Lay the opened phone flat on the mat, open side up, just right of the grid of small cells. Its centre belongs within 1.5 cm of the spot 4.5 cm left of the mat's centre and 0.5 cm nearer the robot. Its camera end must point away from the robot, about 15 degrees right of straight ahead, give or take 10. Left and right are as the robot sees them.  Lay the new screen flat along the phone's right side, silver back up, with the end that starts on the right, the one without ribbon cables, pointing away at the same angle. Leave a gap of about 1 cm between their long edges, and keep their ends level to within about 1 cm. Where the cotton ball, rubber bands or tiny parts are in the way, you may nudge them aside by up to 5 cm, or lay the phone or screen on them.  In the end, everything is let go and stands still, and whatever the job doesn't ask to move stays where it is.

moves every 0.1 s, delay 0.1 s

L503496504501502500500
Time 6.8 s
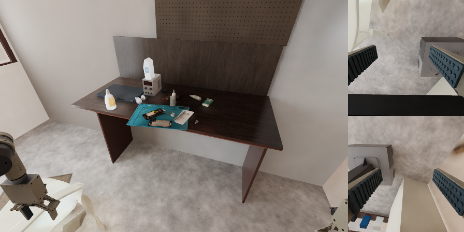C534 R612644292500599487600500502076e649606274 L388651318500599489600500499076e363610285 E500534

L505492509501504500500
L510485518501508499500e493476516
L515479524502511499500e492466522
L515474529504512500500
L518471533504514499500
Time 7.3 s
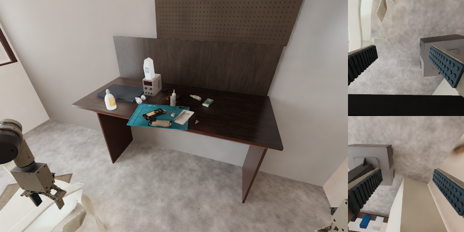C534 R612644292500599487600500502076e649606274 L394642328499600493598499483076e363599293 E500534

L520471534504515499500
L521470534504515499500e512460522
L519473530503513499500e511463518
L515475528503511500500
L511483519502508500500
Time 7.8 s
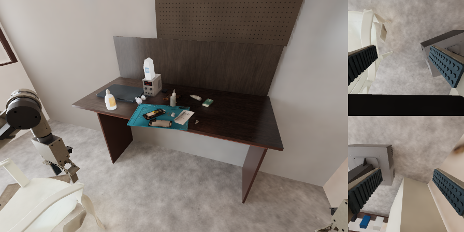C534 R612644292500599487600500502076e649606274 L404629344500600498591499459076e370584303 E500534

L507489512502505500500
L504494506
hold
hold
hold
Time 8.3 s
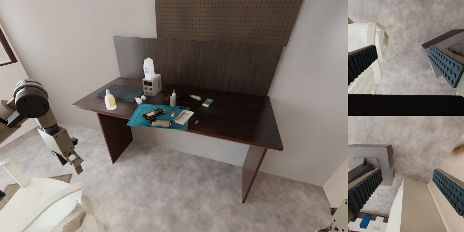C534 R612644292500599487600500502076e649606274 L407625348500600500588500453076e373578306 E500534

B505502496
B510503493
B514505490
B517506488
B518507488
B519507487
B519507487
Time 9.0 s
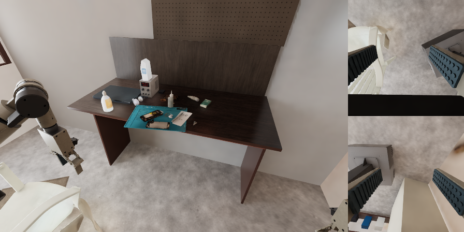C535 R610647294500599487600500501076e648609275 L406628351500600500588500453076e372582308 E500534

B519507487
B519507487
B518507487
B518507487
B518507487
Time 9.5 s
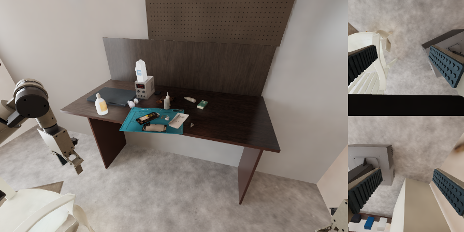C534 R614645295500599487600500502076e651607277 L409626350500600500589500454076e375580306 E500534

B519507487
B519507487
B519507487
B519507487
B518507487
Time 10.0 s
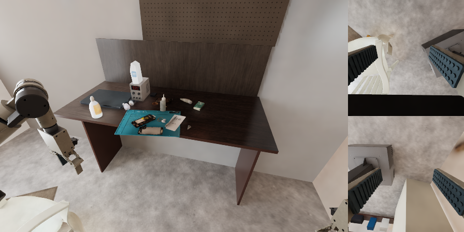C534 R612643296500599487600500503076e649605278 L406624349500600500589500455076e373578306 E500534

B518507487
B518507487
B519507487
B519507487
B519507487
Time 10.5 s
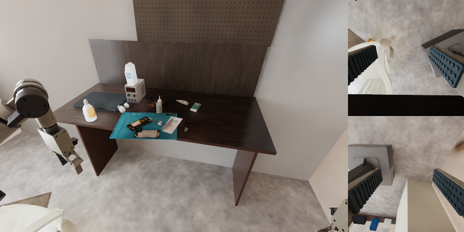C534 R610647292500599487600500501076e647609273 L406628349500600500588500453076e372582306 E500534

B519507487
B518507487
B518507487
B518507487
B518507487
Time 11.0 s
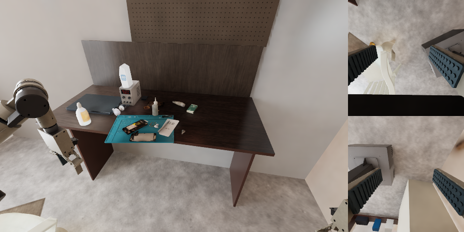C534 R610643289500599487600500501076e647605270 L406624347500600500588500453076e372577304 E500534

B519507487
B519507487
B519507487
B519508487
B518508487
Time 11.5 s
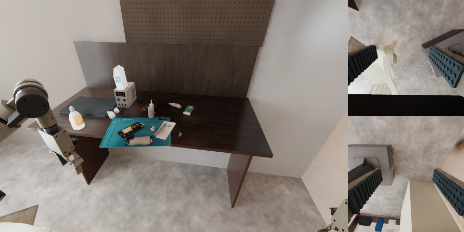C534 R614647294500599487600500503076e652609276 L409628349500600500589500454076e376582305 E500534

B518508487
B518507486
B518507487
B519507487
B519507487
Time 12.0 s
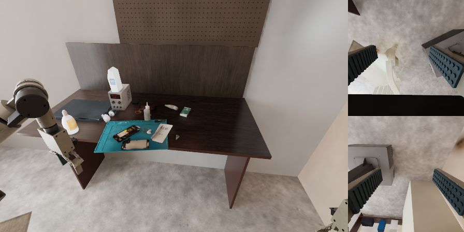C534 R610641294500599487600500502076e647603276 L405623349500600500589500454076e371576306 E500534

B519507487
B518507487
B518507487
B518507487
B518507486
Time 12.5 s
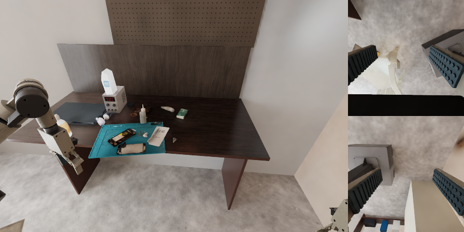C534 R610646291500599487600500500076e647608272 L406627350500600500588500452076e372581308 E500534

B519507486
B519507487
B518507487
B518508487
B518508487
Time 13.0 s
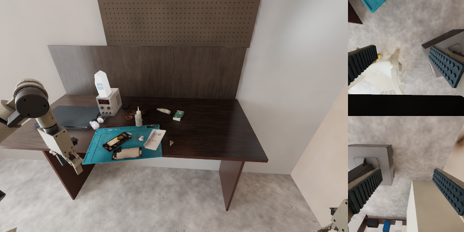C533 R613644296500599487600500502076e651606277 L408626351500600500589500454076e375579308 E500534

B518508487
B519507487
B519507487
B518507487
B518507487
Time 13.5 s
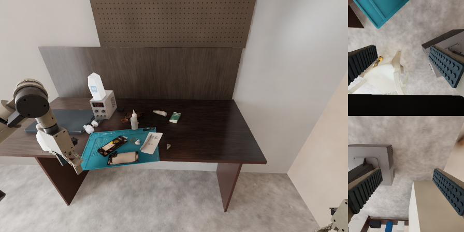C534 R609650292500599487600500501076e646612273 L404631349500600500588500453076e371585306 E500534

B518507487
B518507487
B518507487
B518507487
B518507487
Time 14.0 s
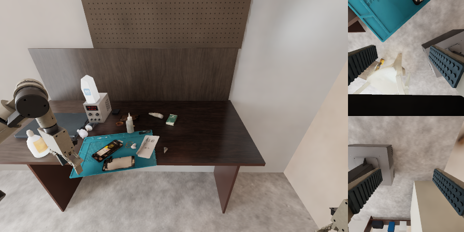C534 R613643290500599487600500502076e650605272 L408624345500600500589500454076e375578302 E500534

B518508487
B519508487
B519508487
B519507487
B518507487
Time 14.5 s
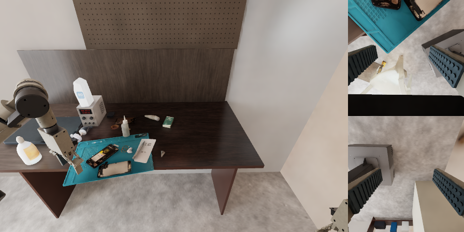C534 R615641291500599487600500502076e652603273 L410622348500600500588500453076e377576305 E500534

B518507487
B518507487
B518507487
B519506487
B519506487
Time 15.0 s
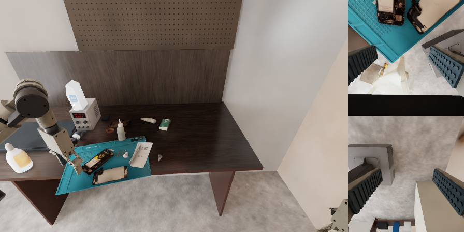C534 R614641291500599487600500502076e651603273 L409623346500600500589500454076e376576303 E500534

B519506487
B519506487
B519506487
B519505487
B519505487
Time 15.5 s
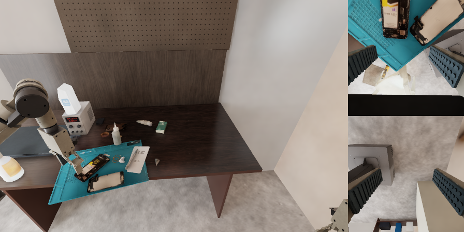C534 R612648297500599487600500502076e649610279 L407629353500600500589500454076e374582310 E500534

B519505487
B519505487
B519506487
B519506487
B519506487
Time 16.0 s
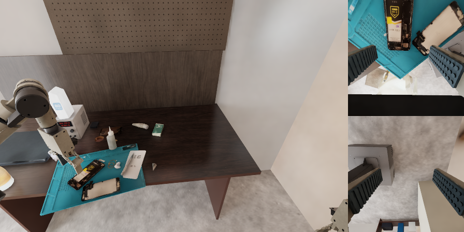C534 R611645294500599487600500502076e648607275 L406626349500600500589500454076e373580306 E500534

B514504490
B509502494
B505500497
hold
hold
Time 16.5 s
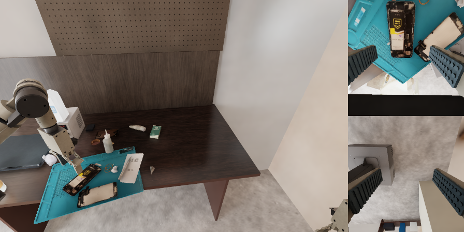C534 R612644295500599487600500503076e650606277 L407625350500600500589500454076e374579306 E500534

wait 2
L500502502
L500503505
L500513507
L500523509499501500500
L500530509e508517498
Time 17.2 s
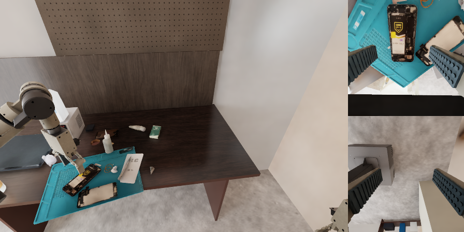C534 R612644295500599487600500503076e650606277 L407629352500600500589500454076e375580306 E500534

L500533508e509521497
L501526503
L500518501
L500509500
hold
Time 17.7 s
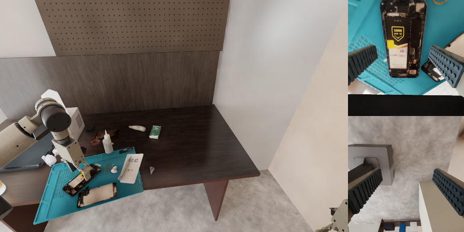C534 R612644295500599487600500503076e650606277 L407642355500600500589500453076e377587305 E500534

hold
hold
L500503500
L500506500
L500509500500501500500
L500510500
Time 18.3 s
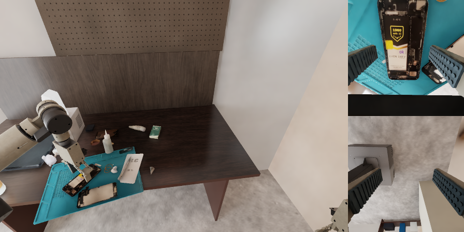C534 R612644295500599487600500503076e650606277 L407644355500600500588500453076e377588305 E500534

L499508500
L499506500
L500504500
L500502500
L500501500500500500482e504505499
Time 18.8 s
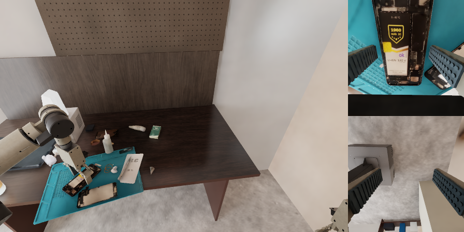C534 R612644295500599487600500503076e650606277 L407648355500600500588500453076e377590304 E500534

L501500500500500500482e504505499
L502500499500500500487
L500500500500500500492
L500500500500500500492
L500500500500501500492
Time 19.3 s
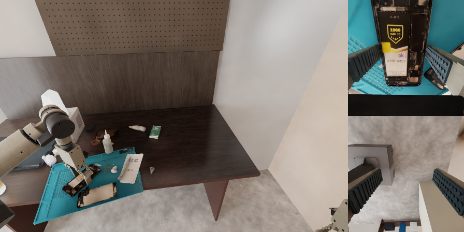C534 R612644295500599487600500503076e650606277 L407648355500600500588500453067e378591304 E500534

L500497500
L500494500
L500490500
L500486500
L501487501
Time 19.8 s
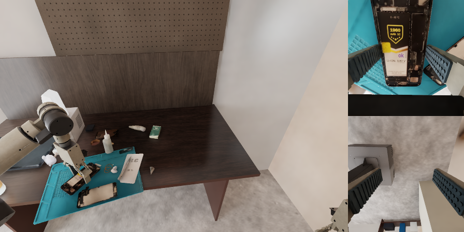C534 R612644295500599487600500503076e650606277 L407645355500600499588500452067e378590304 E500534

L501490501
L500495500
hold
hold
hold
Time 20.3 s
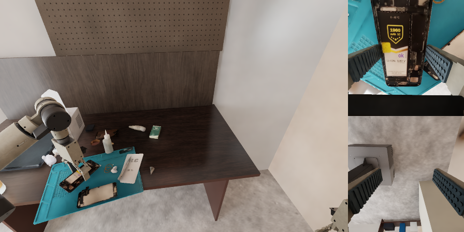C534 R612644295500599487600500503076e650606277 L407641355500600500588500452067e378588305 E500534

L496500498500492500490
L491500495500485500490
L486503491500477500490
L482506489500470500490
L483509489500473500490
L486510490500477500490
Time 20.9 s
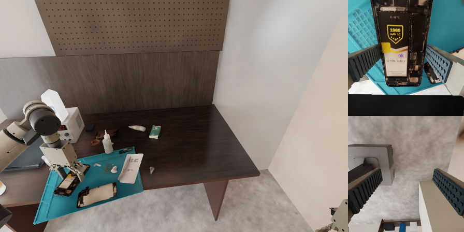C534 R612644295500599487600500503076e650606277 L400643351500600500600500491067e375593302 E500534

L492510495500487500490
L498509499500497500490
L499506499
L500505499
L500503500
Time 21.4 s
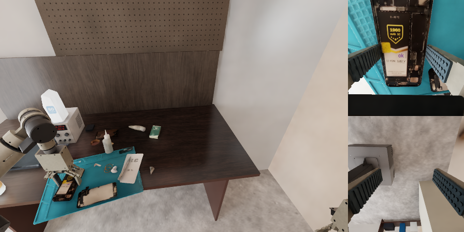C534 R612644295500599487600500503076e650606277 L397647349500600500600500507067e373598299 E500534

hold
L500500500500500500514
L500500500500500500510
L500500500500500500508
hold
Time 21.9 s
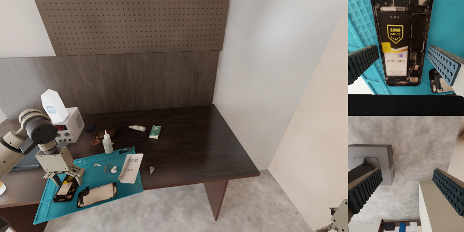C534 R612644295500599487600500503076e650606277 L397648349500600500600500507074e373598299 E500534

hold
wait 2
L500497500
L500493500
L501489500
L501486500
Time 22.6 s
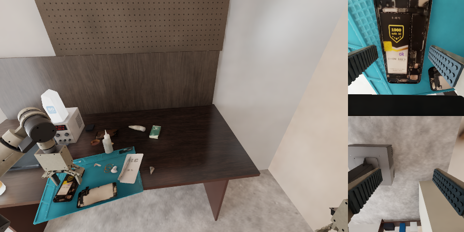C534 R612644295500599487600500503076e650606277 L397646349500600500600500507075e374597299 E500534

L513489492497497499500
L524492485494495499500
L536495478490493499500
L545499472488491498500
L548501470488490497500e523498505
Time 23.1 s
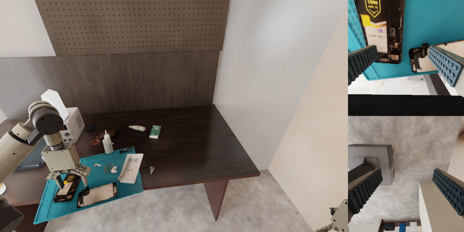C534 R612644295500599487600500503076e650606277 L412641339503599485598500519075e384596303 E500534

L548501469487490497500e520498504
L541502474489492497500
L535503479491493497500
L521503486495496498500
L509503494498499499500e495497501
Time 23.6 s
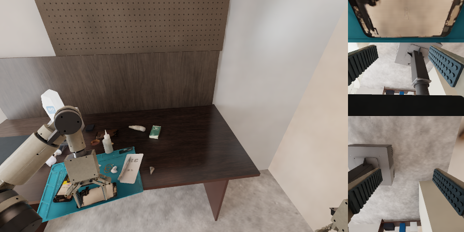C534 R612644295500599487600500503076e650606277 L432643327511594469595500532075e394596303 E500534

L503502498e492495503
hold
hold
hold
L499503500
L499507500
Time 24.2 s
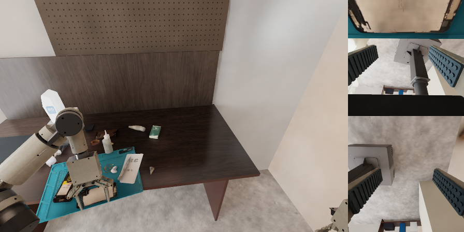C534 R612644295500599487600500503076e650606277 L433644326512594468594500533075e392596304 E500534

L500509500
L500509501
L499506503e492495502
L498504503e492494503
L497503504
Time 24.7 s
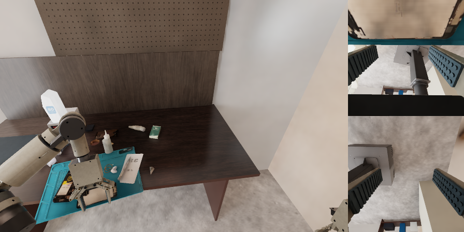C534 R612644295500599487600500503076e650606277 L433647327512594468594499533075e391596303 E500534

L498503504
L498501505
L497500506
L497500507
L497500507
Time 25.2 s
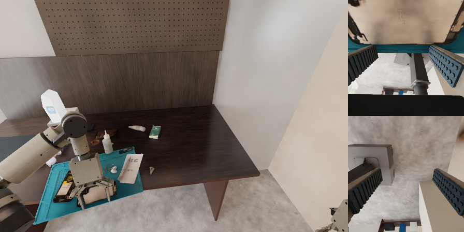C534 R612644295500599487600500503076e650606277 L431649330512594468594500533075e390594304 E500534

L498499505
L498499503
L499500502
hold
hold
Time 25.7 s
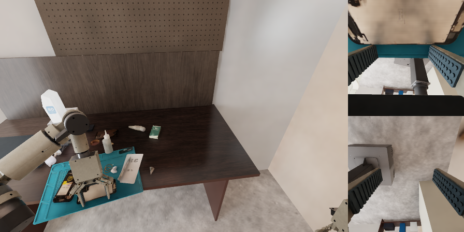C534 R612644295500599487600500503076e650606277 L430648332512594468594500533075e390592305 E500534

hold
L500496500
L500492500
L501489500
L501486500
L499487503502508501500
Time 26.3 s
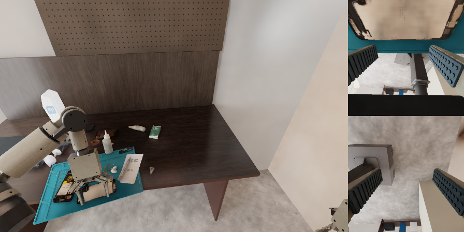C534 R612644295500599487600500503076e650606277 L430644331512594468594500533075e391590306 E500534

L498491505504516501500
L498495506506525501500
L497499508507532501500
L496500510508537499500
L496500511509541498500
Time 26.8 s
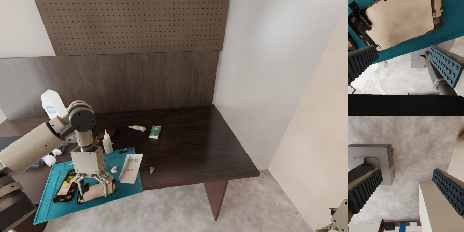C534 R612644295500599487600500503076e650606277 L429641335496597478598499479075e392586308 E500534

L496500511509542497500
L496500511508543495500
L496501510507539495500e488512495
L496502509506536494500e489515494
L499503506503529494500
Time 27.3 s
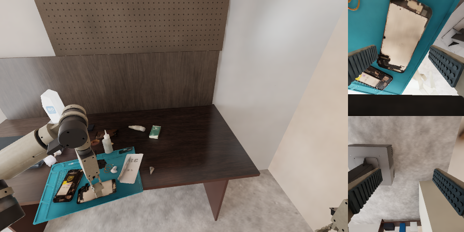C534 R612644295500599487600500503076e650606277 L427641341495600496559500420075e387588307 E500534

L498502505502523496500
L498502503501513498500
L499502501500504499500
Le504507498
Le505507498
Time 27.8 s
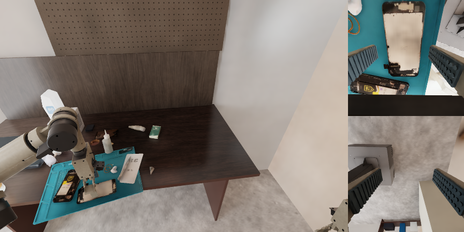C534 R612644295500599487600500503076e650606277 L426642343500600500534500406075e383590306 E500534

hold
hold
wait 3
L499504500500501500496
L499508500
L499510499
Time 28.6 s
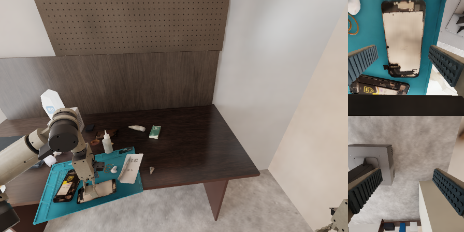C534 R612644295500599487600500503076e650606277 L426644343500600500533500406073e383592305 E500534

L499512499
L500510500
L500507500
L500504500
L500502500e504506498
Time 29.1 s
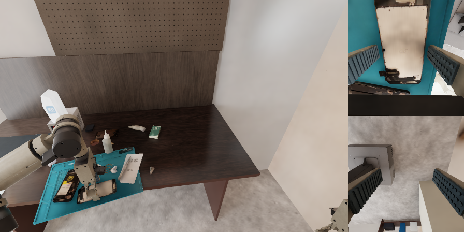C534 R612644295500599487600500503076e650606277 L426648343500600500533500406072e383594304 E500534

L500501500500500500487e504506498
L501501499500500500487
L500500500500500500491
L500500499500500500494
L500500499500500500494
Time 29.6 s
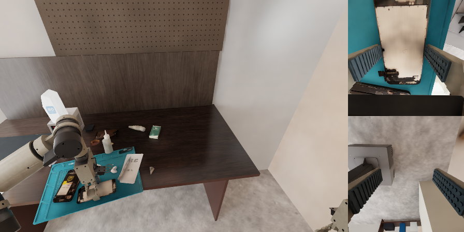C534 R612644295500599487600500503076e650606277 L426649343500600500533500406066e384596303 E500534

L500500500500500500494
L500497500500500500504
L500494500
L500489500
L500484500
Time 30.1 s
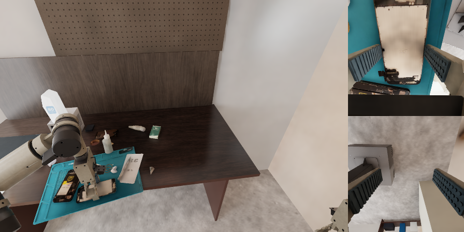C534 R612644295500599487600500503076e650606277 L426646342500600500532500405065e384594304 E500534

L500485501
L500489501
L500495500
hold
hold
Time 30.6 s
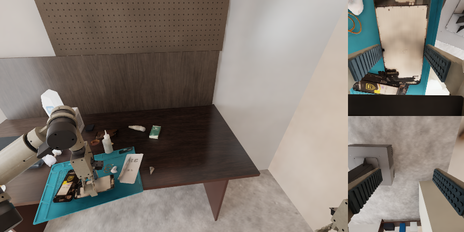C534 R612644295500599487600500503076e650606277 L426641343500600500532500405065e385592305 E500534

hold
L500500501500495500500
L500500503500490500500
L500500506500481500500
L499500508500474500500
L499500509500468500500
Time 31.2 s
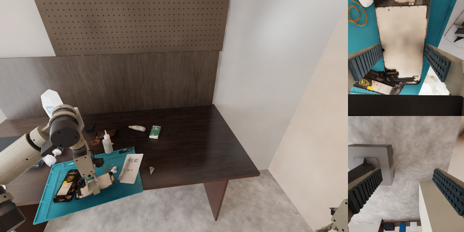C534 R612644295500599487600500503076e650606277 L426641345500600500554500416065e387592305 E500534

L499500511500463500500
L500500512500461500500
L500499512500459500500
L500500511500460500500
L499500511500462500500
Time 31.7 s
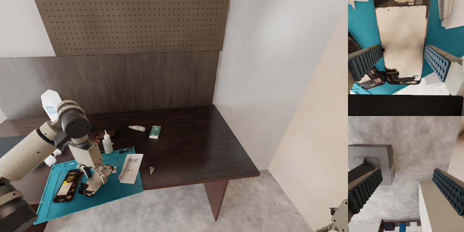C534 R612644295500599487600500503076e650606277 L425641351500600500597500475065e393592305 E500534

L499503510500467500500
L500506508500471499500
L500508506500480499500
L500510504500487500500
L500509501500494500500
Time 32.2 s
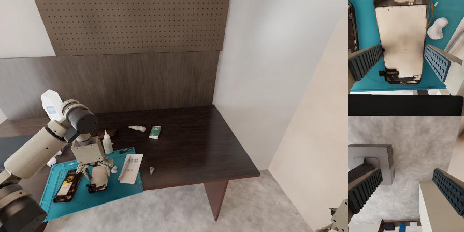C534 R612644295500599487600500503076e650606277 L425644356500600500596500529065e397593305 E500534

L500507500
L500505500
L501503500
L503502501
L504501501
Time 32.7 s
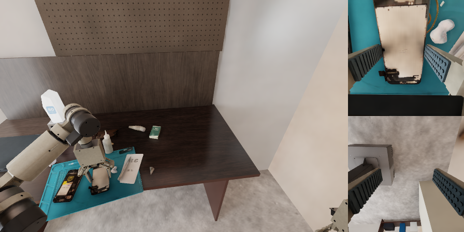C534 R612644295500599487600500503076e650606277 L425647356501600500595499532065e398594304 E500534

L504500501
L504500502
L503501501e507500499
Le506501499
L501500500500500500514
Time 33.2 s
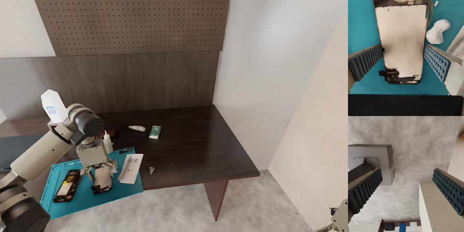C534 R612644295500599487600500503076e650606277 L427648357501600500595499532065e400594304 E500534

L500500500500500500511
L500500500500500500509
hold
hold
hold
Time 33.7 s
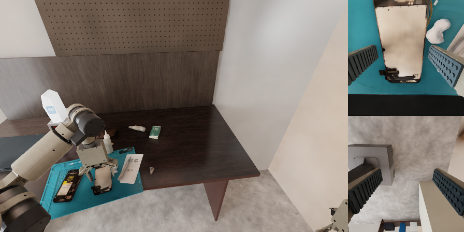C534 R612644295500599487600500503076e650606277 L427648357500600500595500532075e400594304 E500534

L500497500
L500493500
L500489500
L499487500
L484489496500504500500
L468492492500508500500
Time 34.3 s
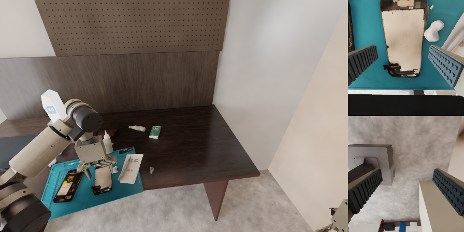C534 R612644295500599487600500502076e650606277 L425643356500600500595500530075e399592305 E500534

L455497489500511500500
L446500487500513500500
L452502488500511500500
L459503490500509501500
L477503494500505501500
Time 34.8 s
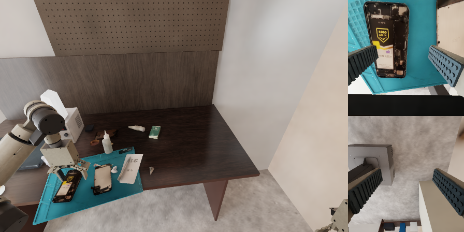C534 R612644295500599487600500503076e650606277 L402642350500600500600500510075e382597302 E500534

L493502498e487499497
L498501499e491497499
hold
hold
hold
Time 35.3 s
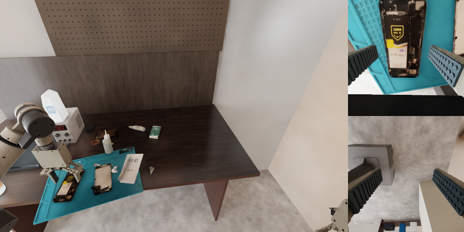C534 R612644295500599487600500503076e650606277 L397642349500600500600500507075e376598300 E500534

L500503500
L500506500
L499509500
L499511500
L500509499
L500506499
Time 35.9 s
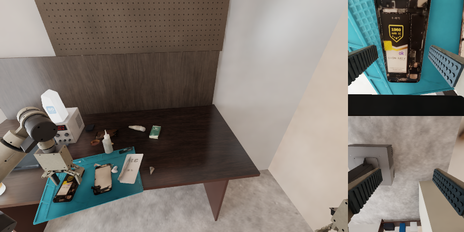C534 R612644295500599487600500503076e650606277 L397646349500600500600500507075e376599299 E500534

L500504500e493499499
Le493498499
L499500500500500500483
L500500500500500499483
L500500500500500500487
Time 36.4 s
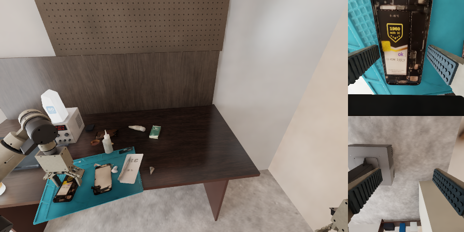C534 R612644295500599487600500503076e650606277 L397648349500600500600500507067e374599299 E500534

L500500500500500500492
L500500500500500500492
L500500500500500500492
L500498500
L500495500
L500490501
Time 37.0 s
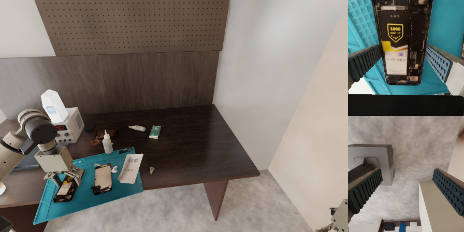C534 R612644295500599487600500503076e650606277 L397647349500600500600500507067e374599299 E500534

L500486501
L500488500
L500491500
L500495500
Le495497500
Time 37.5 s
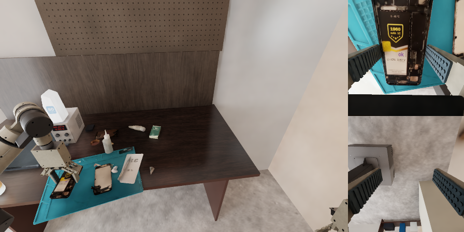C534 R612644295500599487600500503076e650606277 L397642349500600500600500507067e374596300 E500534

Le495497500
hold
hold
hold
L505500501500497500490
L510500502500494500490
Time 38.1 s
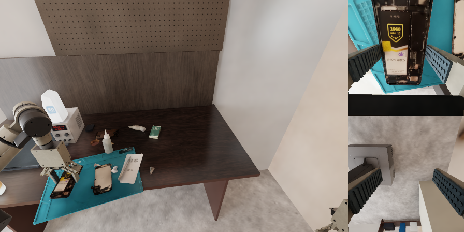C534 R612644295500599487600500503076e650606277 L398641349500600500600500508067e374596300 E500534

L516503503500489500490
L521506504500486500490
L520508503500488500490
L517510502500489500490
L509509501500494500490e502502499
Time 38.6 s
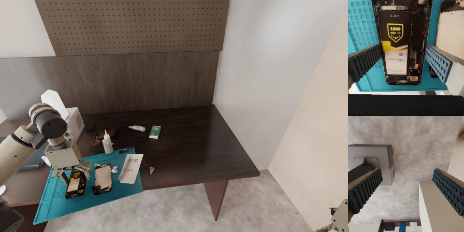C534 R612644295500599487600500503076e650606277 L407644351500600500596500529067e381597302 E500534

L503508500e496501499
L499506500
L500505500
L500503499
hold
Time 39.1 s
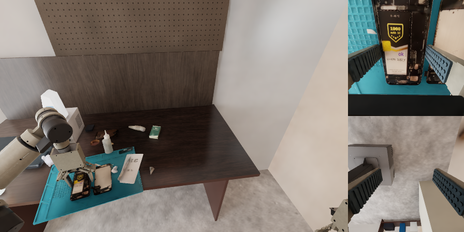C534 R612644295500599487600500503076e650606277 L408647351500600500595500532067e382598301 E500534

L500501500500500500514
L500501500500499500510
L500500500500500500508
hold
hold
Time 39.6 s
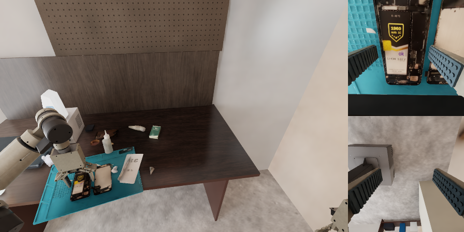C534 R612644295500599487600500503076e650606277 L408648351500600500595500532075e382598301 E500534

hold
L500494500
L500488500
L501478501
L503471501
L509470504
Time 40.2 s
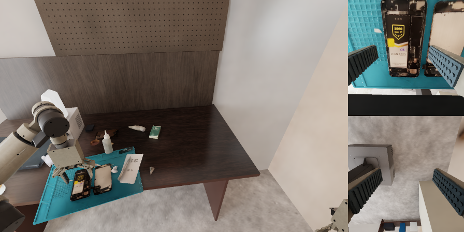C534 R612644295500599487600500503076e650606277 L408641351500600500595500532075e383594303 E500534

L514469506
L513476505
L510484504
L505492502
L501498501
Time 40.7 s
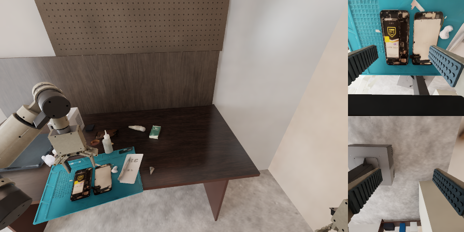C534 R612644295500599487600500503076e650606277 L414628353500600500595500532075e388585307 E500534

hold
hold
hold
hold
hold
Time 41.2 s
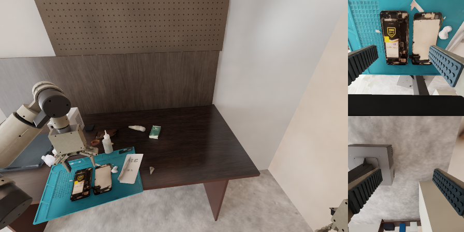C534 R612644295500599487600500503076e650606277 L414628353500600500595500532075e388585307 E500534

hold
hold
hold
hold
hold
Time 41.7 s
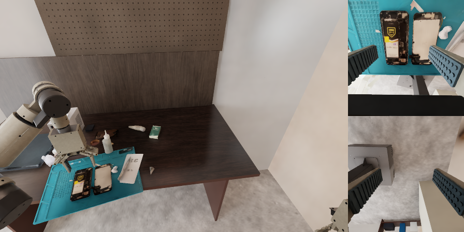C534 R612644295500599487600500503076e650606277 L414628353500600500595500532075e388585307 E500534

hold
hold
hold
hold
hold
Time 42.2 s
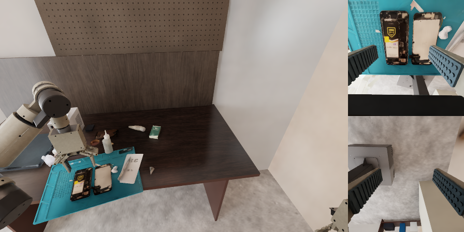C534 R612644295500599487600500503076e650606277 L414628353500600500595500532075e388585307 E500534

done
